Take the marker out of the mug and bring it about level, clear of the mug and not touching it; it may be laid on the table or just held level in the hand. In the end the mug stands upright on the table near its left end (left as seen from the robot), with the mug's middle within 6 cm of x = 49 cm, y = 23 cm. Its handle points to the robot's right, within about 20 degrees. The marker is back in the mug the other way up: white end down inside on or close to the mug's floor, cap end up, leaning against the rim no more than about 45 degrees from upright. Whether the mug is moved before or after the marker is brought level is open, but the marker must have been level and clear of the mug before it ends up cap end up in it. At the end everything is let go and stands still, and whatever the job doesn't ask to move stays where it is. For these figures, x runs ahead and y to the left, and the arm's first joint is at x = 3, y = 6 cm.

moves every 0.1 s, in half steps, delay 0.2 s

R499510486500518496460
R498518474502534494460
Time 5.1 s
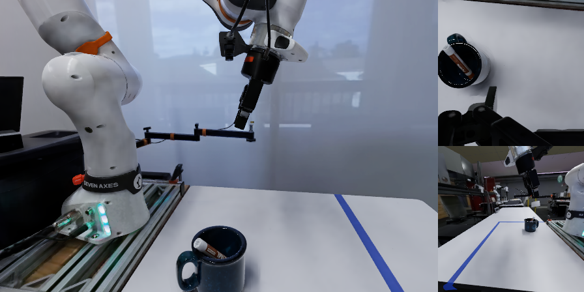C516 R510533385465593490504513599089e422424387

R499532454501560490460
R500540442503578484461
R498544434503588482471
R498546434501592480482
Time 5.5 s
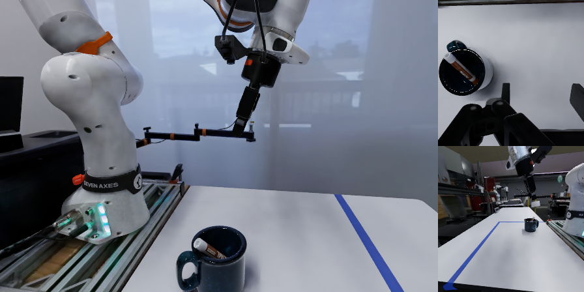C516 R510536380466594496525513596054e422424387

R496544434497594480492
R496544436495596480500
R496542436493596482500
R496542436491594483500
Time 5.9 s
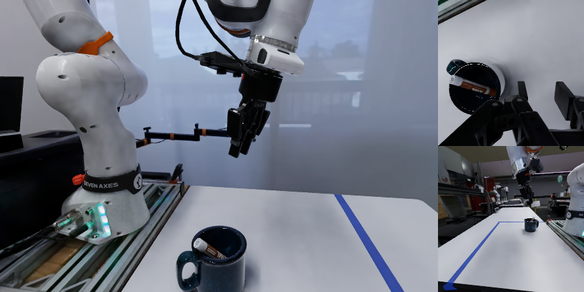C516 R510544369476597509566510575035e421425389

R496542434489594483500
R498544434489596485500
R496544434487596487500
R496544432487596489500
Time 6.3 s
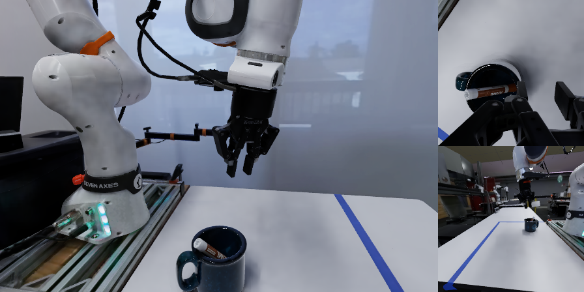C516 R509551359488599511593507537035e421425391

R498546430485594491500
R500548430486594493500
R500548434486590497500
R500546438486584499500
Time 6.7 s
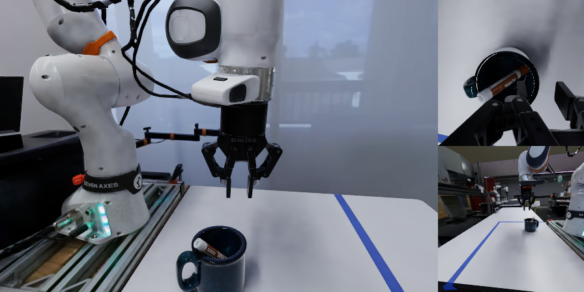C516 R509557348498600507600503491035e424424392

R501540452490568501500
R504532462492554501500
R502522476496534502500
R503512486498520502500
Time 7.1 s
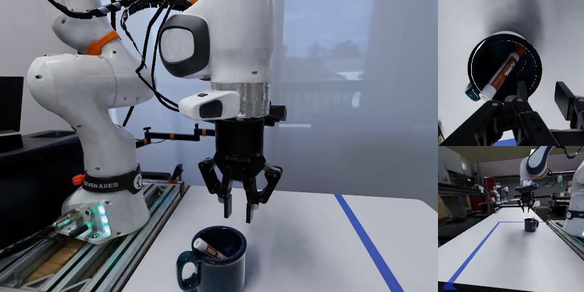C516 R508562340500600501590500456035e430424391

R505506492498510500500
R507502492498506500500
R507500492
R508500494
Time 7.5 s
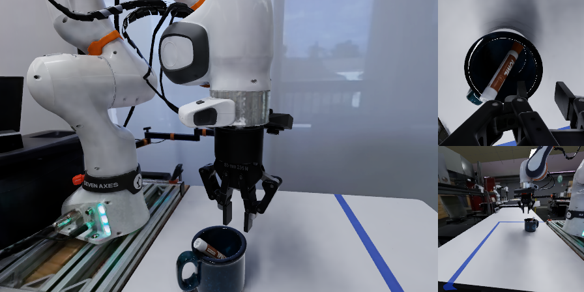C516 R508563339500600501587501450035e433423390

R506502494
R506502496
R504502496
hold
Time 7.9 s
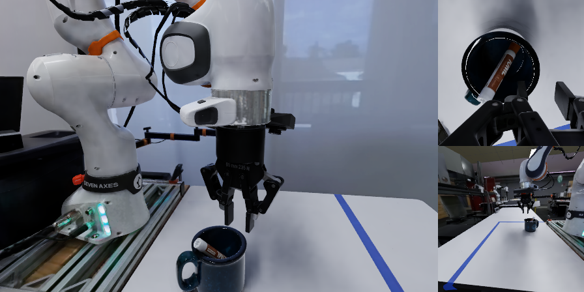C516 R508563339500600500586500449035e434423390

hold
hold
hold
hold
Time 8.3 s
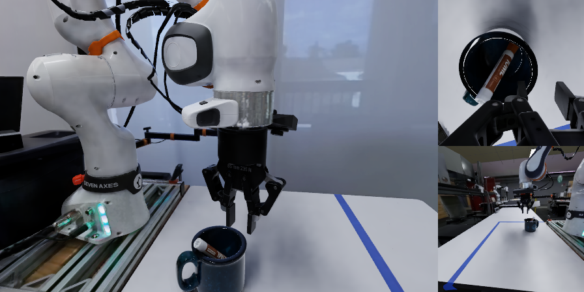C516 R509564338500600501586501449035e435423389

hold
R500528504
R500552506
R501570508
R497560510
R496556506
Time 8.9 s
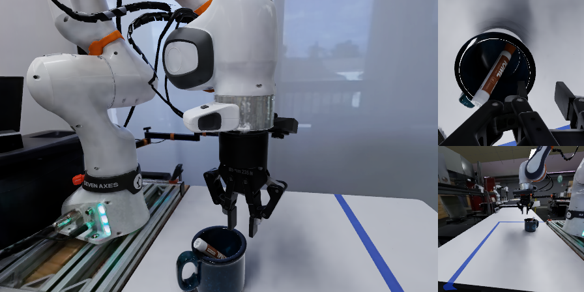C516 R510568338500600499586499449035e438423387

R496548504
R496542500
R496538500
R496532500
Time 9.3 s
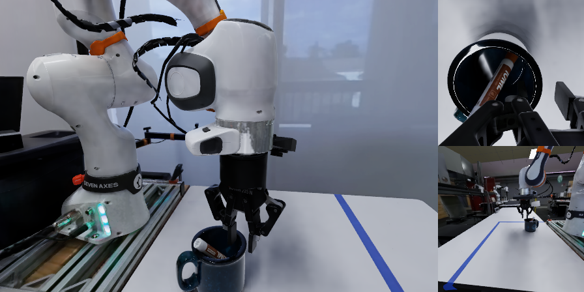C516 R509575339500600500586500449035e445423381

R496528502
R498524502
R498522500
R498522500
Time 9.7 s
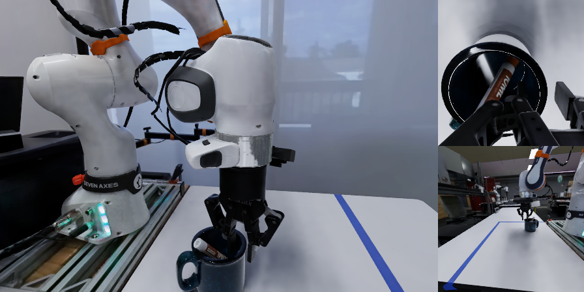C516 R509579339500600500586500449035e450424377

R498518498
R498512500
R500506500
hold
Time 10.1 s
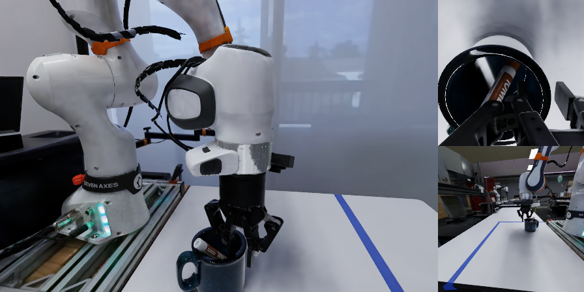C516 R509582339499600500586501449035e452424375

hold
hold
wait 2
R498500498500500500464
R498500500500500500464
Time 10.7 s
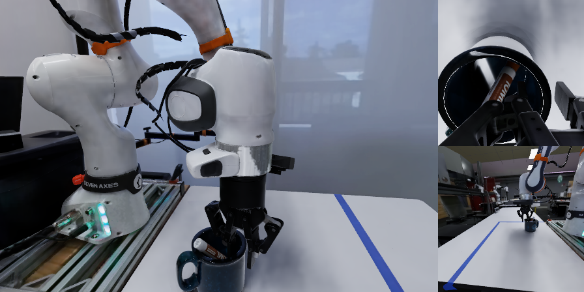C516 R509582339500600500586501449035e453424375

R498500500500500500468
R498500500500500500478
R498500500500500500487
R498500500500500500487
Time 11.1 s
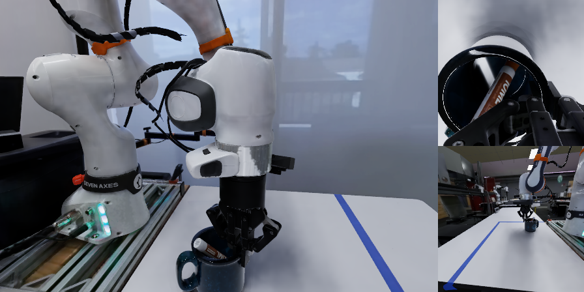C516 R509582339500600500586501449013e453424375

R507472512500494500487
R515446521498488500490
R537442542500478500490
R554442559500472500490
R565448570500468498490
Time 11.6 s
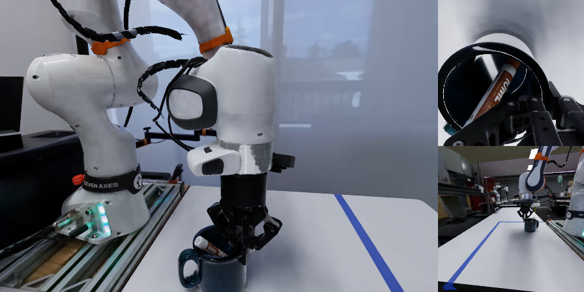C516 R511580341499600500587501451012e452424377

R567460578500466500490
R567470580502466500490
R569476580502468500490
R556480561502476502490
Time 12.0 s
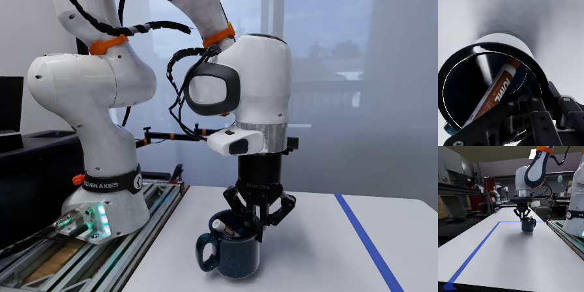C516 R520576351500600498594499466012e450424381

R556484561504474502490
R560488562502474504490
R567488570502470504490
R558490560502474504490
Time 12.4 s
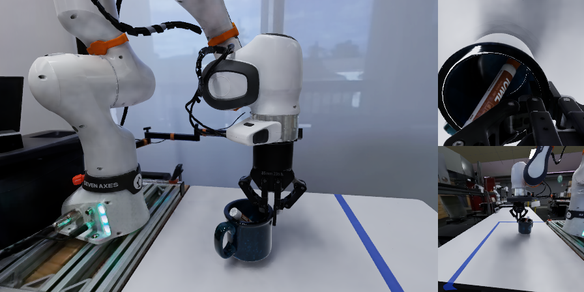C516 R528575361501600499598499478012e452424382

R558490562502474504490
R560490564502474504490
R565488572500470504490
R556488561500476504490
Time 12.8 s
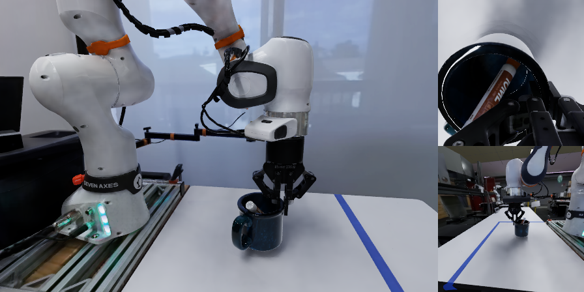C516 R536575370501600499600499492012e457425381

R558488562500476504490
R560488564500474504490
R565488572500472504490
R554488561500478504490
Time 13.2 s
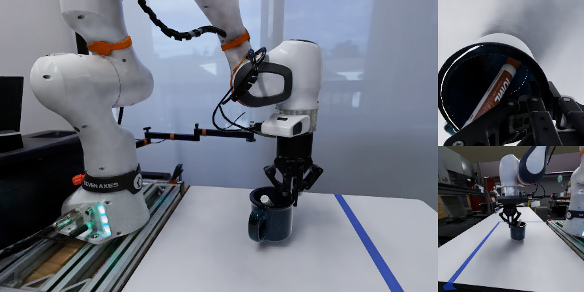C516 R544575379501600500600499506012e462426380

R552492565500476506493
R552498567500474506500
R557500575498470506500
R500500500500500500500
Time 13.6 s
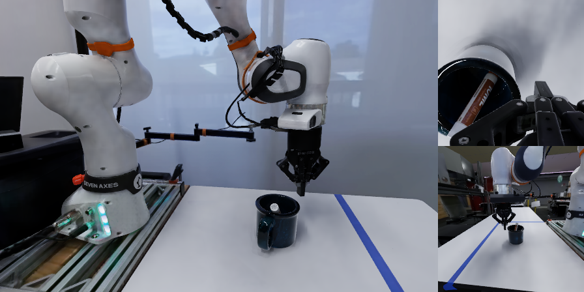C516 R552574388502600500598498519000e467428379

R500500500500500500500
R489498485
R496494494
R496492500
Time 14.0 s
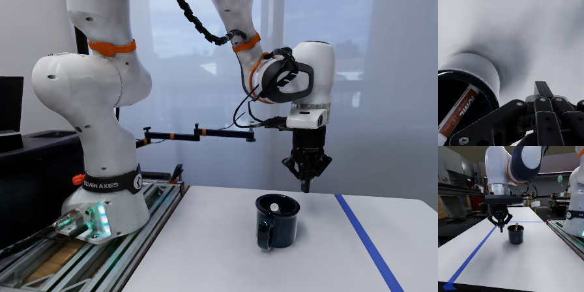C516 R555574391502600500598498522000e469429379

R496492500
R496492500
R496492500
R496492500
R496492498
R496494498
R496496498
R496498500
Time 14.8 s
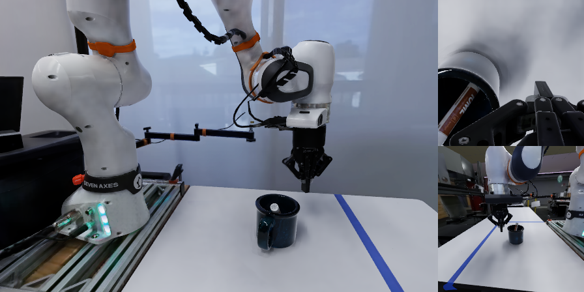C516 R555574391503600499597498522000e469429379

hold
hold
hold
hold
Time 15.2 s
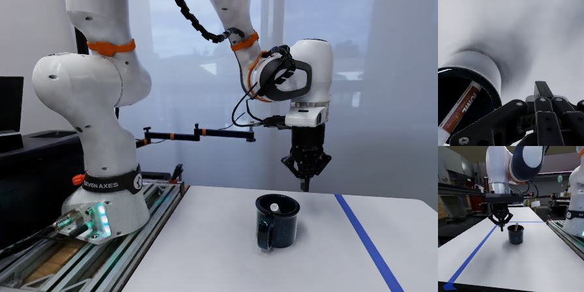C516 R554573391503600499597497522000e468428379

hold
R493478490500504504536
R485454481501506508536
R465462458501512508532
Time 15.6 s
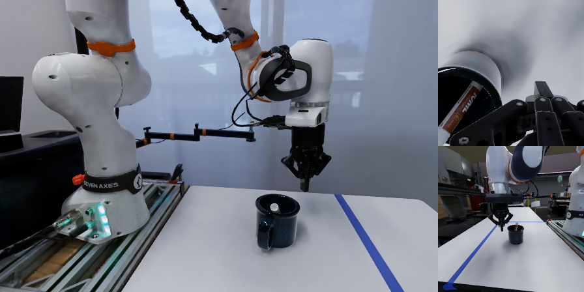C516 R554573391503600500597497522003e467428380

R450476439498518506522
R441498428498520504512
R444508441498516504500
R462526462498510502500
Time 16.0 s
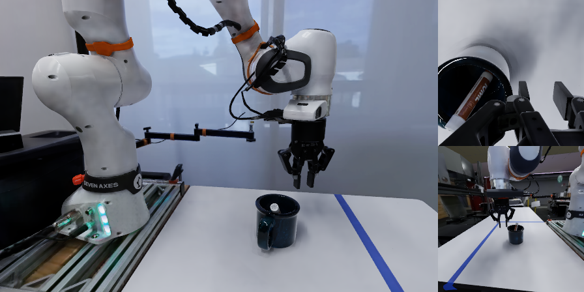C516 R550569385500600501599499515036e463426381

R481536481498506500500
R493542490
R499546492
R503544492
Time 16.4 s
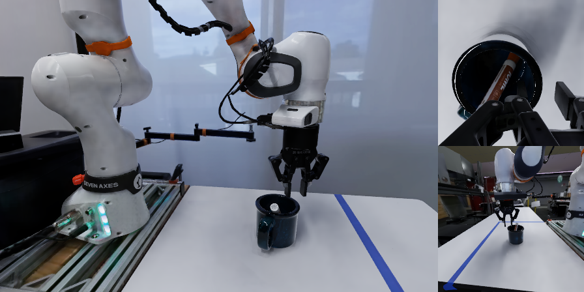C516 R545572381499600500599501511036e461426381

R506542494
R506538496
R506534496
R506532498
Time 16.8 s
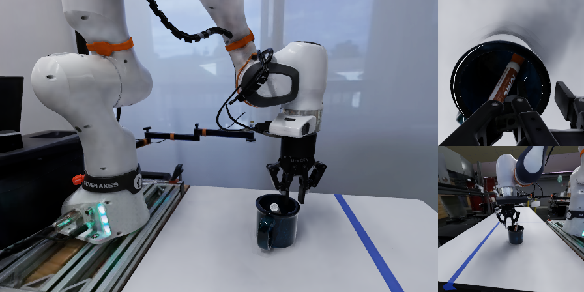C516 R544577380499600500599501512036e464427379

R506532498
R508526498
R508520499
R508514499
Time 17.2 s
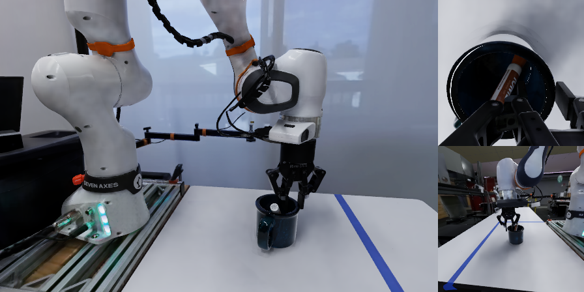C516 R544580380499600500599501512036e467428378

R508512501
R510510501
R508510501
R508508501
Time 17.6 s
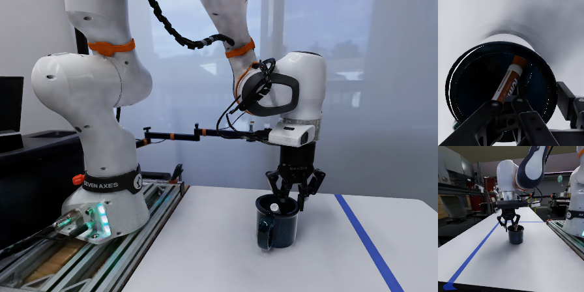C516 R544581380499600500599501511035e468429377

R508504499
R506502498
hold
hold
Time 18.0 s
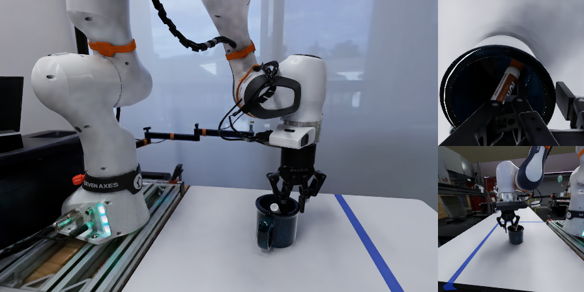C516 R545582380499600500600501510035e469429376

hold
R498498498
R498498498
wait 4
R496498500500500500464
R496498500500500500464
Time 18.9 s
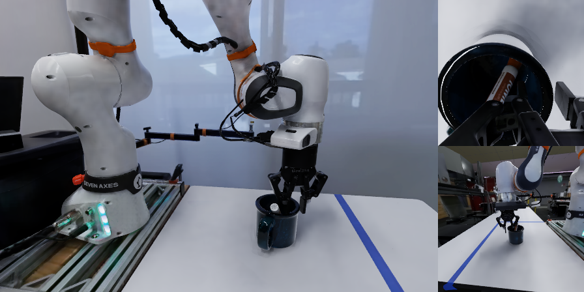C516 R545582379499600500600501510035e470429376

R496498500500500500468
R496496502500500500478
R496496502500500500488
R496496502500500500488
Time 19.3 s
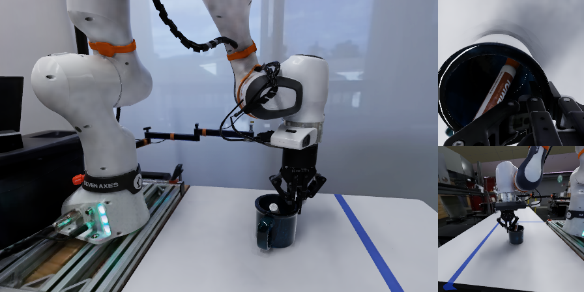C516 R545582379499600500600501510012e470429376

R503472510500496500488
R509446517500490500490
R526442538500482500490
R546440555500476500490
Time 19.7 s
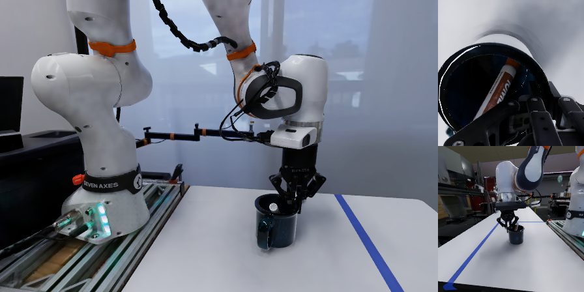C516 R545581380499600500599501511012e469429377

R554450561500476500490
R563464570502474500490
R567478574502472502490
R571488578502470502490
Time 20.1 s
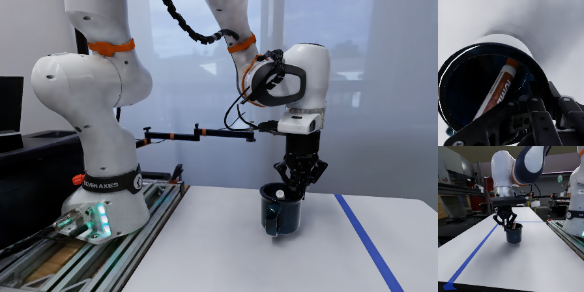C516 R551575388501600499598499521012e468428379

R575498579502470504490
R575504577502470504490
R571506572500472504490
R562506556500476504490
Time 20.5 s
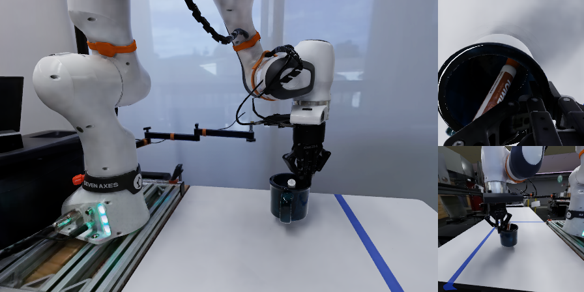C516 R558573399501600500594499534012e472430380

R549516543500480504490
R538524530500484504490
R531528520500486502490
R527526516500488502490
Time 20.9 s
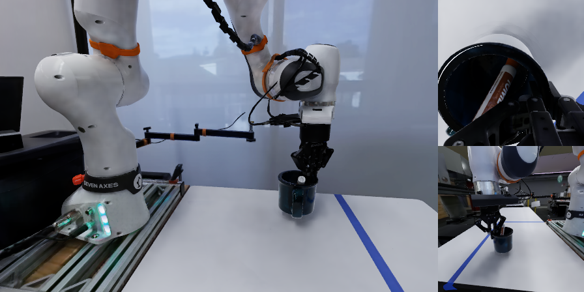C516 R564575406501600500591499542012e478434379

R527522512498490502490
R529518512498490500490
R529514512498490500490
R527514512500492498490
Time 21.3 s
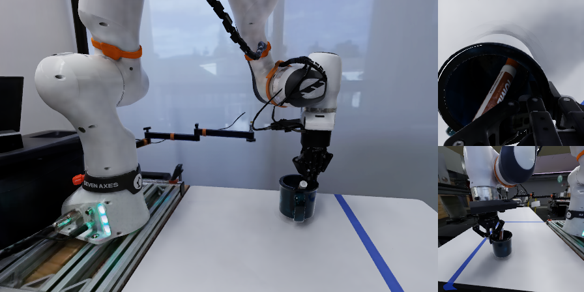C516 R565579408499600500589501546012e483436378

R527514510500492498490
R525510508500494498490
R524506506
R522500505
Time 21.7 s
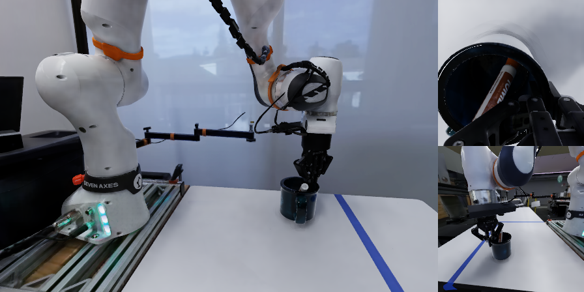C516 R566582409498600500588501548012e485438378

R520500503
R520500503
R518500503
R514500503
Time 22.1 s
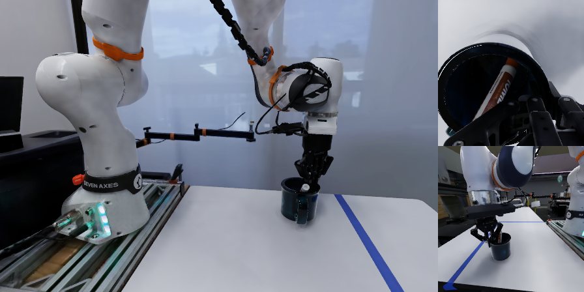C516 R567582409499600500588501548012e485438378

R508502501
hold
hold
hold
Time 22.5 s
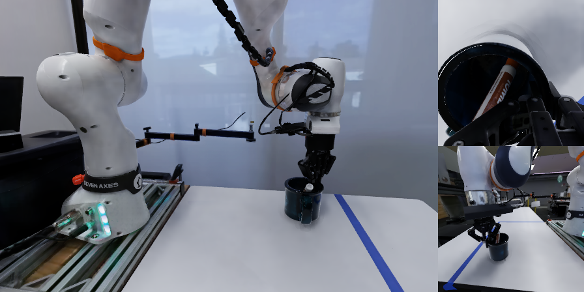C516 R569582410500600500587500549012e486439379

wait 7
R496502500500500500519
R496502500500500500519
R496500500500500500519
R496500500500500500517
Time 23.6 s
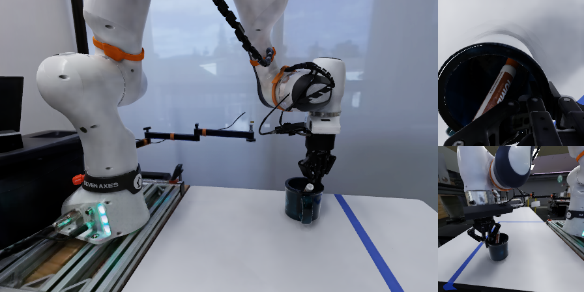C516 R569582410500600500587500549014e486439379

R496472500500502500506
R496444500
R490426497494514498500
R480412495488526497500
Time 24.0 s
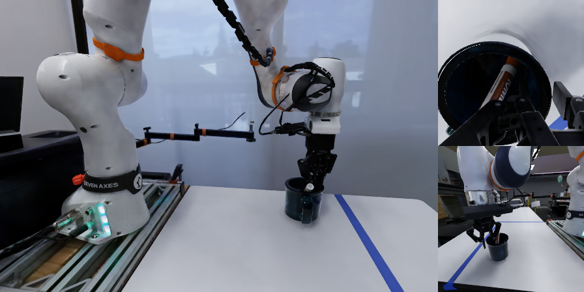C516 R569581410500600500587500550031e486438379

R468426494482538495500
R454444495476546494500
R447468491470548494500
R445482485468550494500
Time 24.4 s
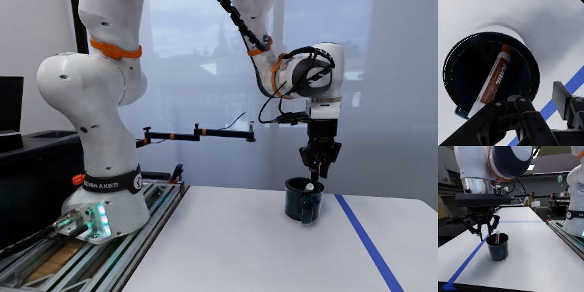C516 R570571409504600494592499539031e480434382

R449492481468552496500
R452496477468552496500
R456506473466552496500
R460516468466552498500
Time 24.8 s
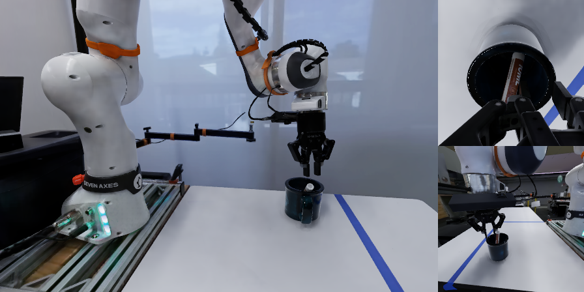C516 R564571408503597478598501518031e477433386

R472526472474540498500
R485534479484526499500
R493536482492516501500
R497532484494512500500
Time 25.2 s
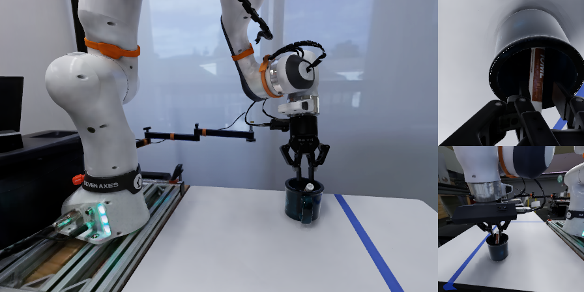C516 R559574403500594465600500500031e478434388

R499526490496510500500
R502522496496508498500
R502520498498508498500
R502520500498508498500
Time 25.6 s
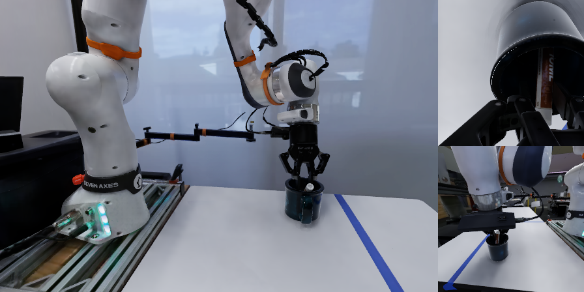C516 R558578400497593463600502497031e482436388

R502520500500506498500
R504516502500506496500
R504510506500506496500
R502506506500506496500
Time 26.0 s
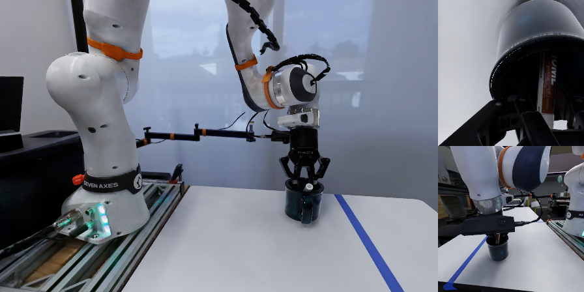C516 R558581399497593463600502496031e483437388

R502502508500506496500
R502500508500506496500
R502500508500506498500
R502500506
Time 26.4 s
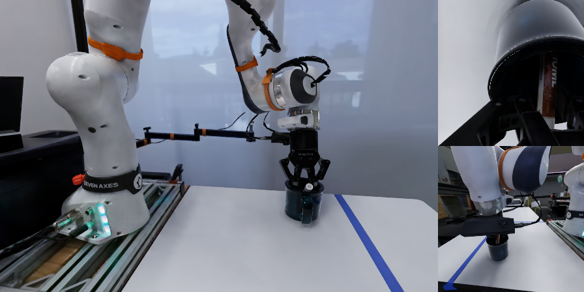C516 R558581399497593462600502496031e484437388

R502502504
hold
hold
hold
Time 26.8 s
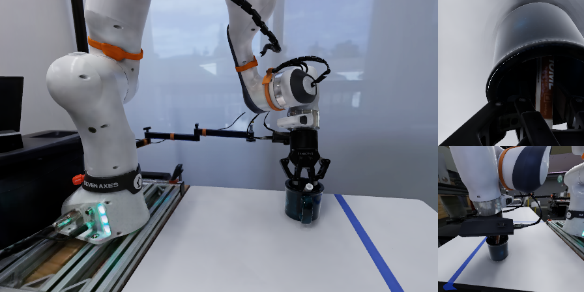C516 R559581400497593463600500494031e484437388

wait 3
R496498500
R496498500
R496498500
R496498500500500500469
R496498500500500500469
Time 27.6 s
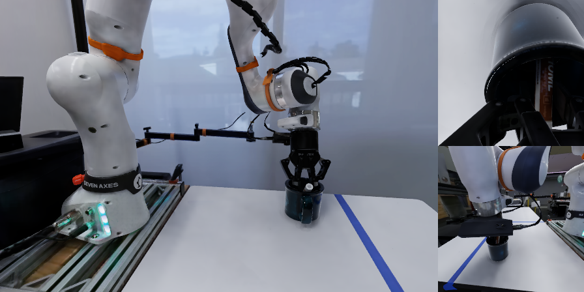C516 R559582400497593463600500494031e484438388

R496498500500500500473
R496496500500500500482
R496496498500500500482
R496496498500500500483
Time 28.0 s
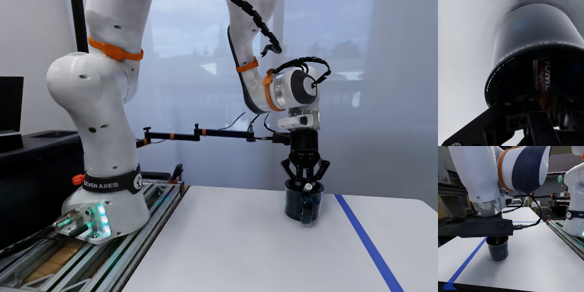C516 R559582400497593463600500494018e484437388

R495462490506500500490
R495428480512502499490
R491400454524504498490
R486384431534504496490
R494388408542508493490
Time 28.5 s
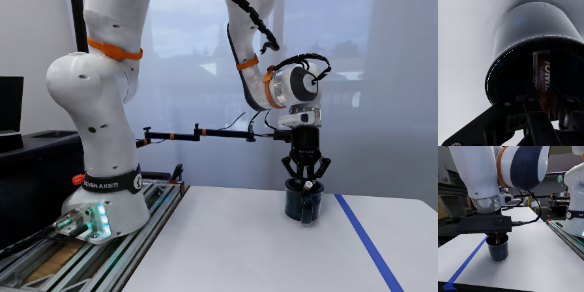C516 R559577399496594467600501491018e480435387

R504402398546510491490
R522428402543510487490
R538452409537510488490
R543472425531508488490
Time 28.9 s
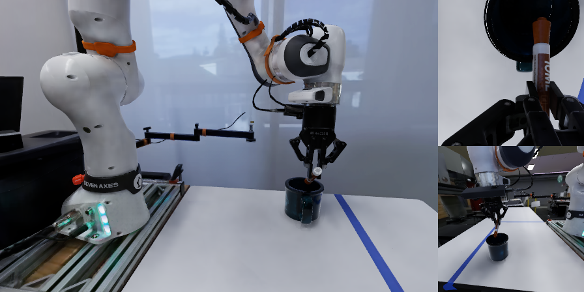C516 R560561386495599489598503483018e468428382

R554498432531510488490
R566514434533512488490
R564522442529510488490
R563550450525508488490
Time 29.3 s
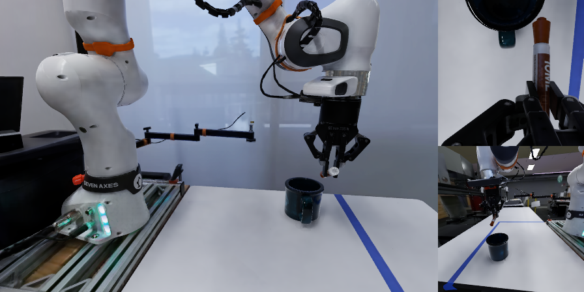C516 R564557376499600505597502476018e466428378

R560574460523506489490
R556588468521506491490
R552600473521506491490
R552602473519506491490
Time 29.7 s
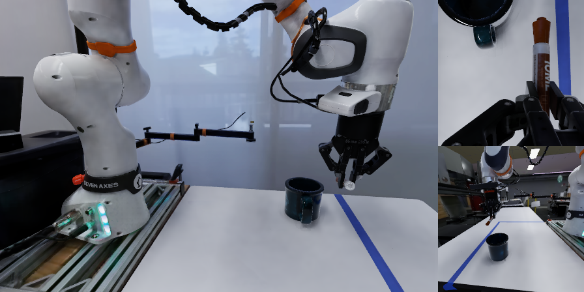C516 R570564370504598518596502470018e473431374

R553602475519506489490
R553600477519506489490
R549592479517506489490
R547580479515504489490
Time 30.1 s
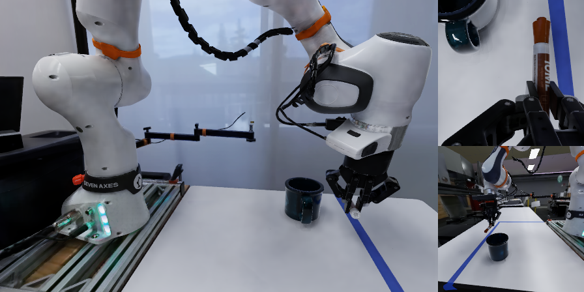C516 R574578368507596527594503467018e483438368

R541564481511504489490
R537552484511502489490
R533542484509502489490
R529536484507502490490
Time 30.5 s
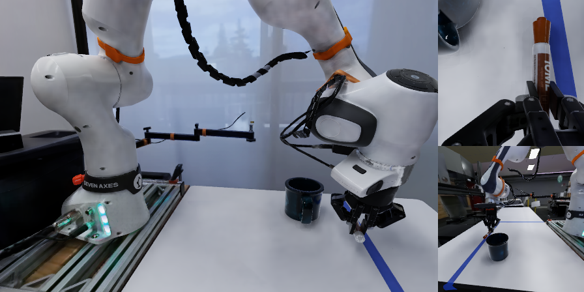C516 R577589366509594534593504464018e490444362

R525530484505502490490
R523528487505502490490
R521526487505502492490
R521526485505502492490
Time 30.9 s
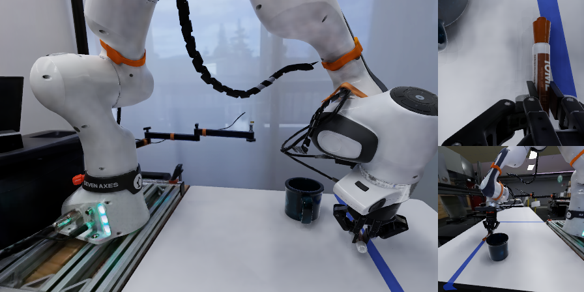C516 R578593366511592537593503463018e492448359

R521526485503502492490
R521520485503500492490
R519514487501500492490
R519508489501500492490
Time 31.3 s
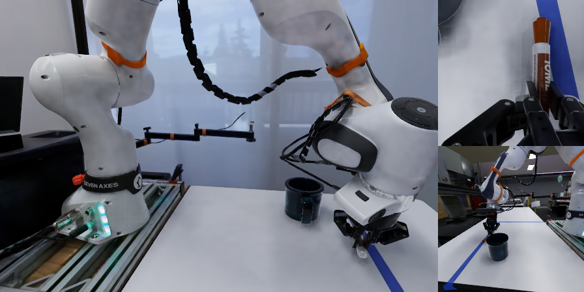C516 R579596365512591539593504463017e493450357

R517506489499500492490
R517504489499500492490
R515504489500500494490
R511504489
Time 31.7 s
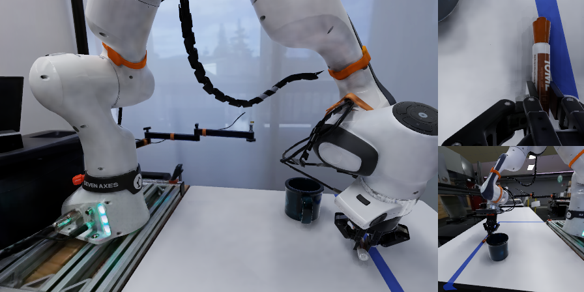C516 R580596365513591539593503463017e494451356

R507504492
R506504496
hold
hold
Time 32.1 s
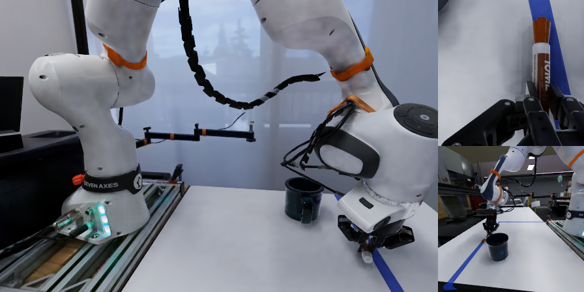C516 R581597363515591539593501463017e494452355

hold
hold
hold
hold
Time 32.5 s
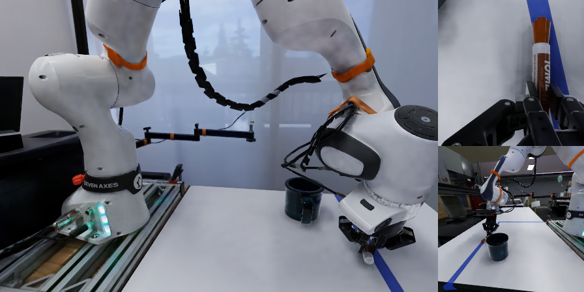C516 R581597364515591540593501463017e494452354

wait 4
R498498500500500500523
R498498500500500500523
R498498500500500500523
R498498500500500500513
R498484500494500502500
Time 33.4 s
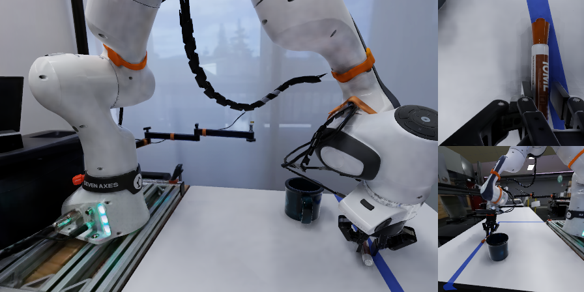C516 R581597364515591540593501463036e494452355

R496472498490500503500
R498460500477500509500
R494450502465502514500
R491458509455502521500
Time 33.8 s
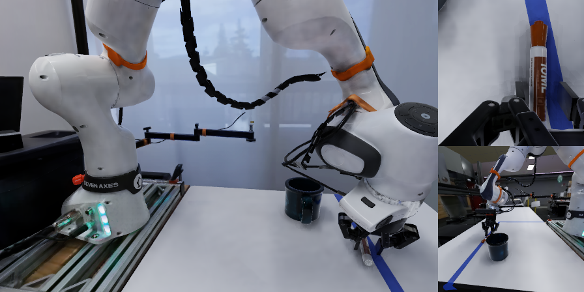C516 R583595364515592537593500464040e494451358

R489468515451502521500
R487482513449502521500
R485494509449504523500
R484500503449504523500
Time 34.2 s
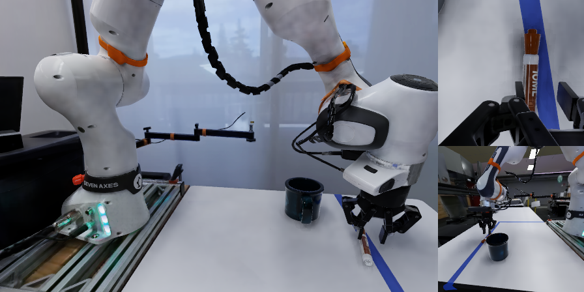C516 R584590366508598519593499464040e495447368

R488500499449504523500
R496500496449504523500
R502502494449504523500
R507508492447504521500
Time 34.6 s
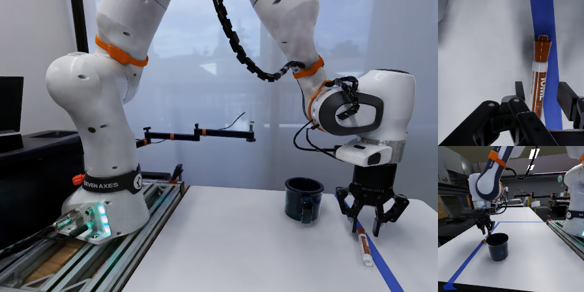C516 R582589370497600493593500464040e496447383

R509510491445504521500
R511522489447504519500
R513528487451502519500
R513528481463502512500
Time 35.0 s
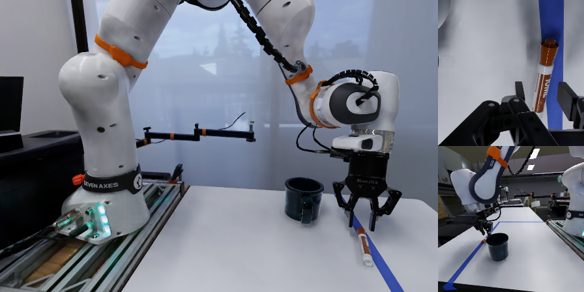C516 R582589372489596474593501464040e498450392

R512528475474502508500
R510524471482502505500
R508520469486504503500
R506518472488502503500
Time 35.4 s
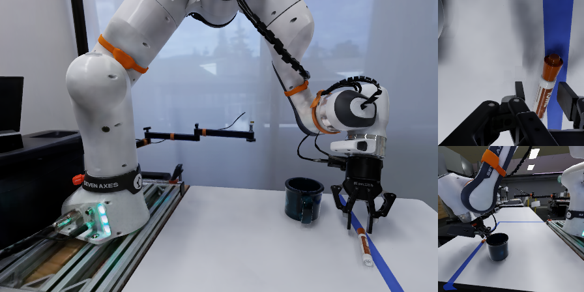C516 R583593374484591461593501464040e502457400

R504518476488502503500
R503518478490502503500
R503514478490502503500
R503508480490502503500
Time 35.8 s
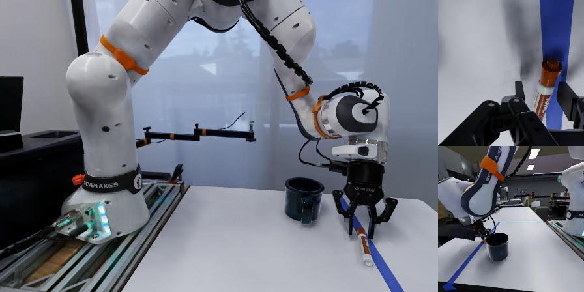C516 R583595373483590460593501463040e503459400

R503504480490502501500
R503502480492502501500
R503502480492502502500
R503502480492502502500
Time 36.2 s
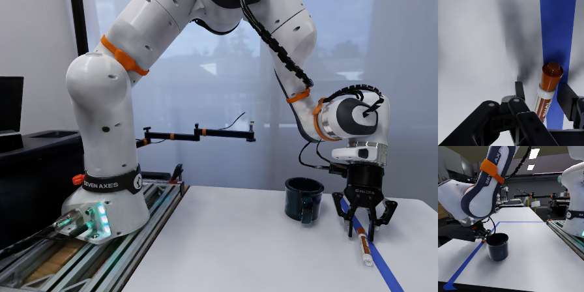C516 R583597373483590459593501463040e504460400

R501502482492502502500
R501502488
R500502494
hold
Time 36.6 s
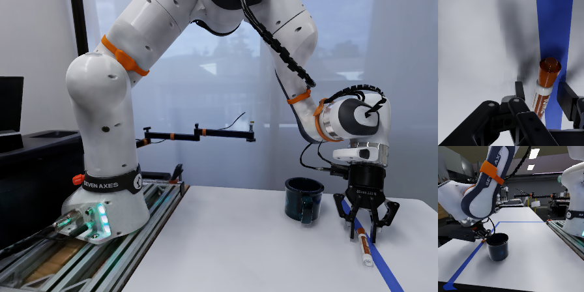C516 R584597370482588457593500463040e504461400

hold
hold
hold
hold
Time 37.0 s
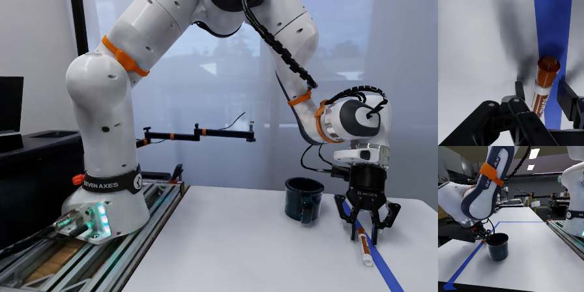C516 R584597370482588456593500462040e505462400

R498500502502500500460
R498500502502500500460
R498498502502500500463
R498498502502498500474
R498498502502498500483
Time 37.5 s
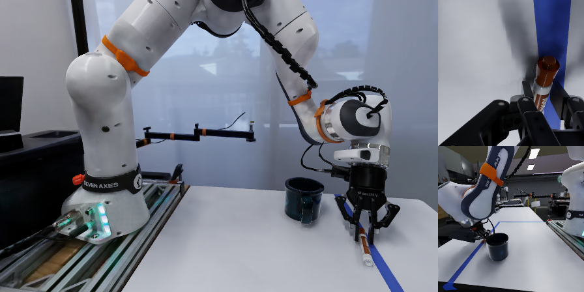C516 R584597370482588456593500462022e505462400

R498498502502498500483
R495482508506498498483
R491468515510496495490
R478428535520490493490
R465394554527484490490
R452370573535480490490
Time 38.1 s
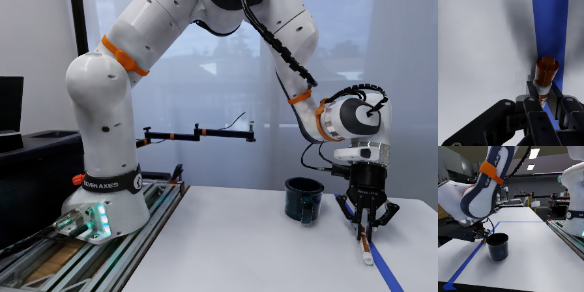C516 R584594371483589457593500463017e502458399

R439356586539478490490
R432356592541478489490
R428362593541478489490
R428384591545476489490
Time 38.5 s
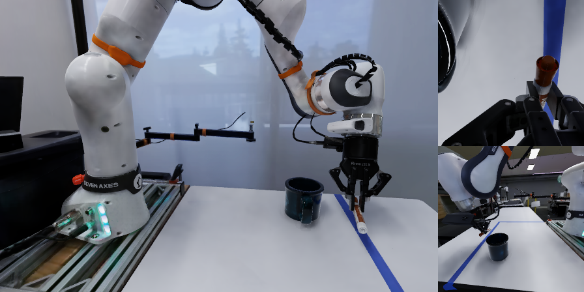C516 R581578380490594467596500470017e493446396

R427404589550474491490
R429432583552472491490
R435452574554472491490
R440472568554472491490
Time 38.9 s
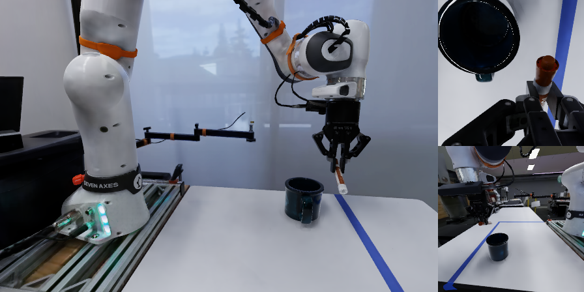C516 R573559396496599490599502483017e475432390

R444484564552472493490
R450490561552472493490
R454494561550474495490
R456498559550474497490
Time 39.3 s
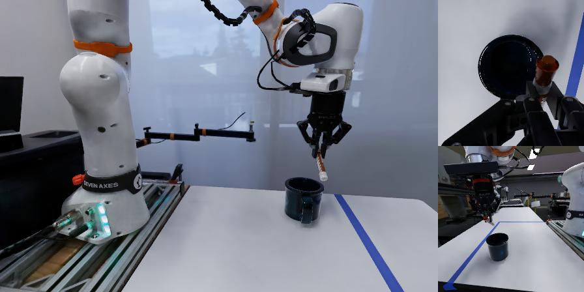C516 R565555405498599512600503496017e466428387

R453502557550474499490
R462530536542478501490
R471558516532482500490
R484556503520488501490
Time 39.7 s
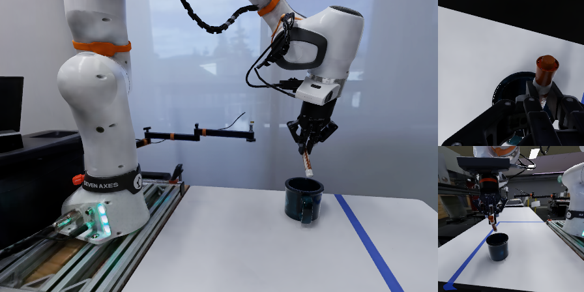C516 R559555414495593535599502510017e464427385

R495572490510494501490
R505574484
R511572481502502498490
R517556485
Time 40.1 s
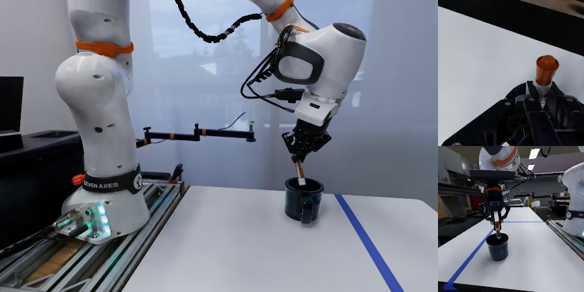C516 R555563413491590544598502517017e469429385

R519550487
R519544491504502496490
R519542491
R519540489
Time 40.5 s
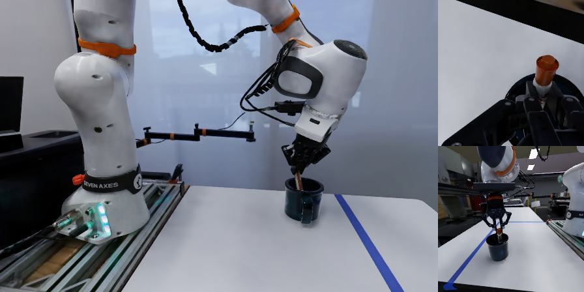C516 R555569411491590543598502517017e473431386

R519538489
R517534491504504498490
R518532493
R518532493
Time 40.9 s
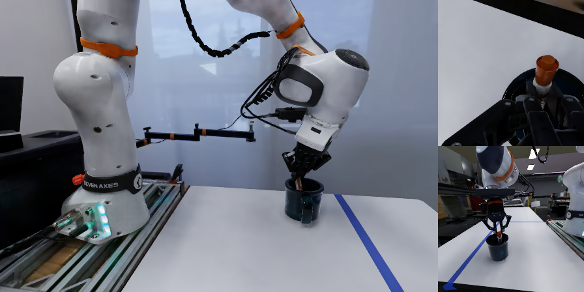C516 R555574410490589545598502518017e476432386

R518532493
R518526493
R518520495
R516516497
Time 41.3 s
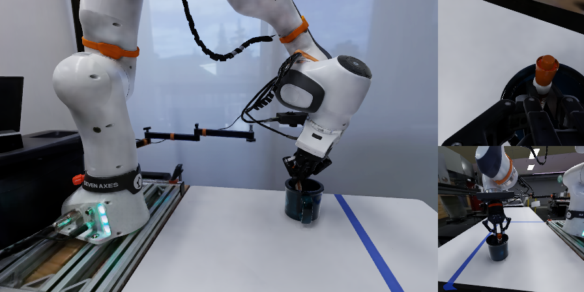C516 R556576409490589545598502517017e478434386

R516512497
R516512497
R516512497
R512512495
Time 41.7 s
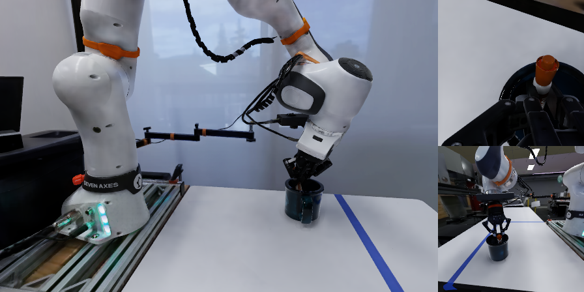C516 R556577409490588546599502517017e480434386

R508510498
R504506498
hold
hold
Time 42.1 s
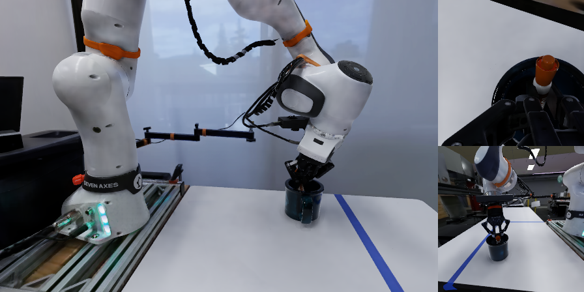C516 R558579409492588546599501516017e481435386

hold
hold
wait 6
R498498500500500500514
R498496500500500500514
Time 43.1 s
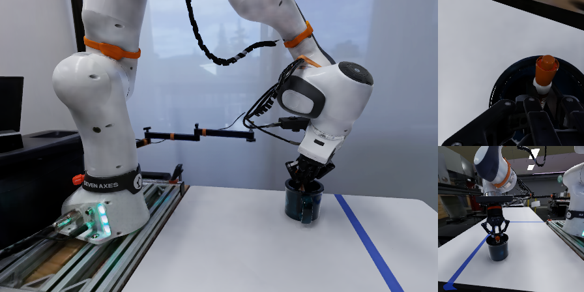C516 R558579409492589546599501516017e481435386

R498496500500500500514
R498496500500500500506
R499472488
R500450474
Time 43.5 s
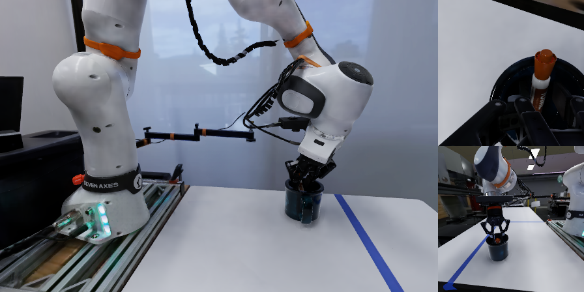C516 R558579409492589546599500516031e480435386

R502410464
R497378456
R492382464
R489398477
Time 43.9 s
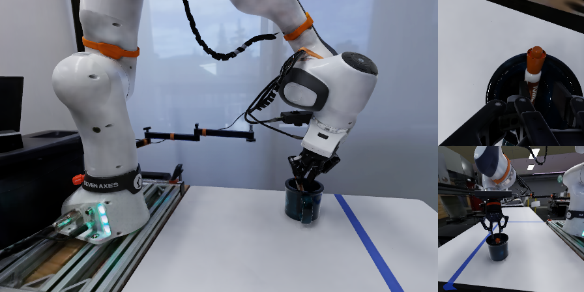C516 R560570406494588546599498516031e476432384

R485438487498500506500
R484474493497500508500
R482498493497500510500
R482508493497502510500
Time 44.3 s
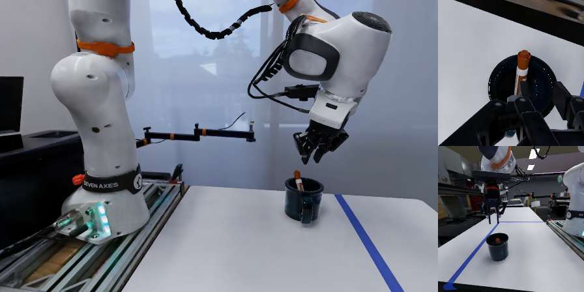C516 R561556404496588548599496516031e468428382

R483508491497502510500
R485506491497502508500
R490504493496500506500
R494504494
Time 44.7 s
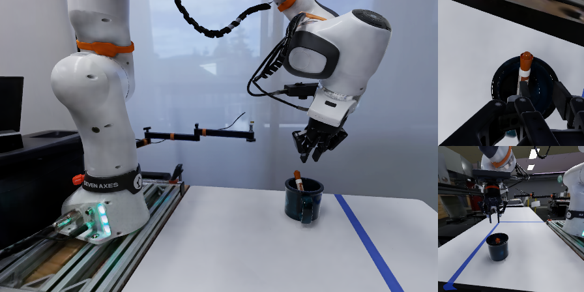C516 R560557403494588547599498516031e467428382

R496502498
hold
hold
hold
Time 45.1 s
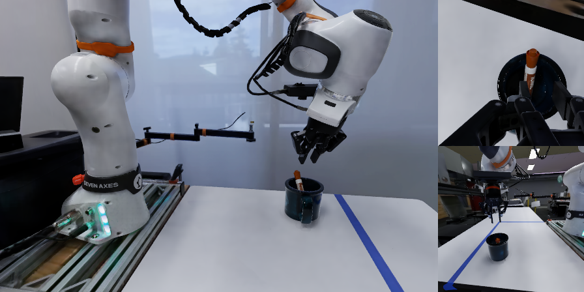C516 R558557402492588546599500516031e467428382

hold
hold
hold
hold
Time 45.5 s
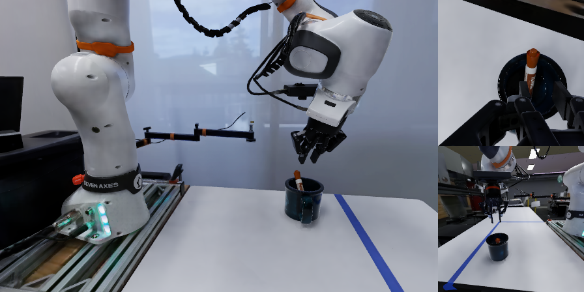C516 R558557402492588546599500516031e467428382

hold
hold
hold
hold
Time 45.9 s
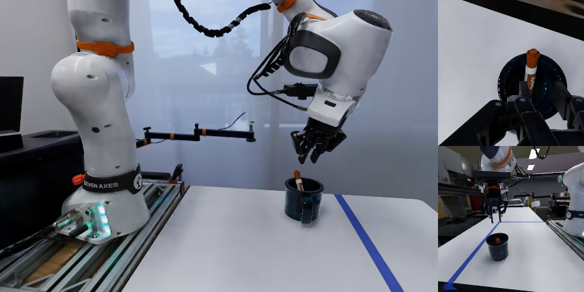C516 R558557403492588546599500516031e467428382

hold
hold
hold
hold
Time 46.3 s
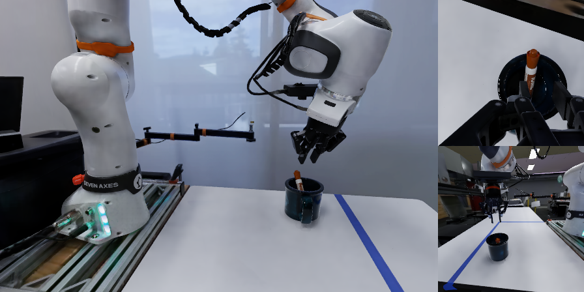C516 R558557403492588546599500516031e467428382

done
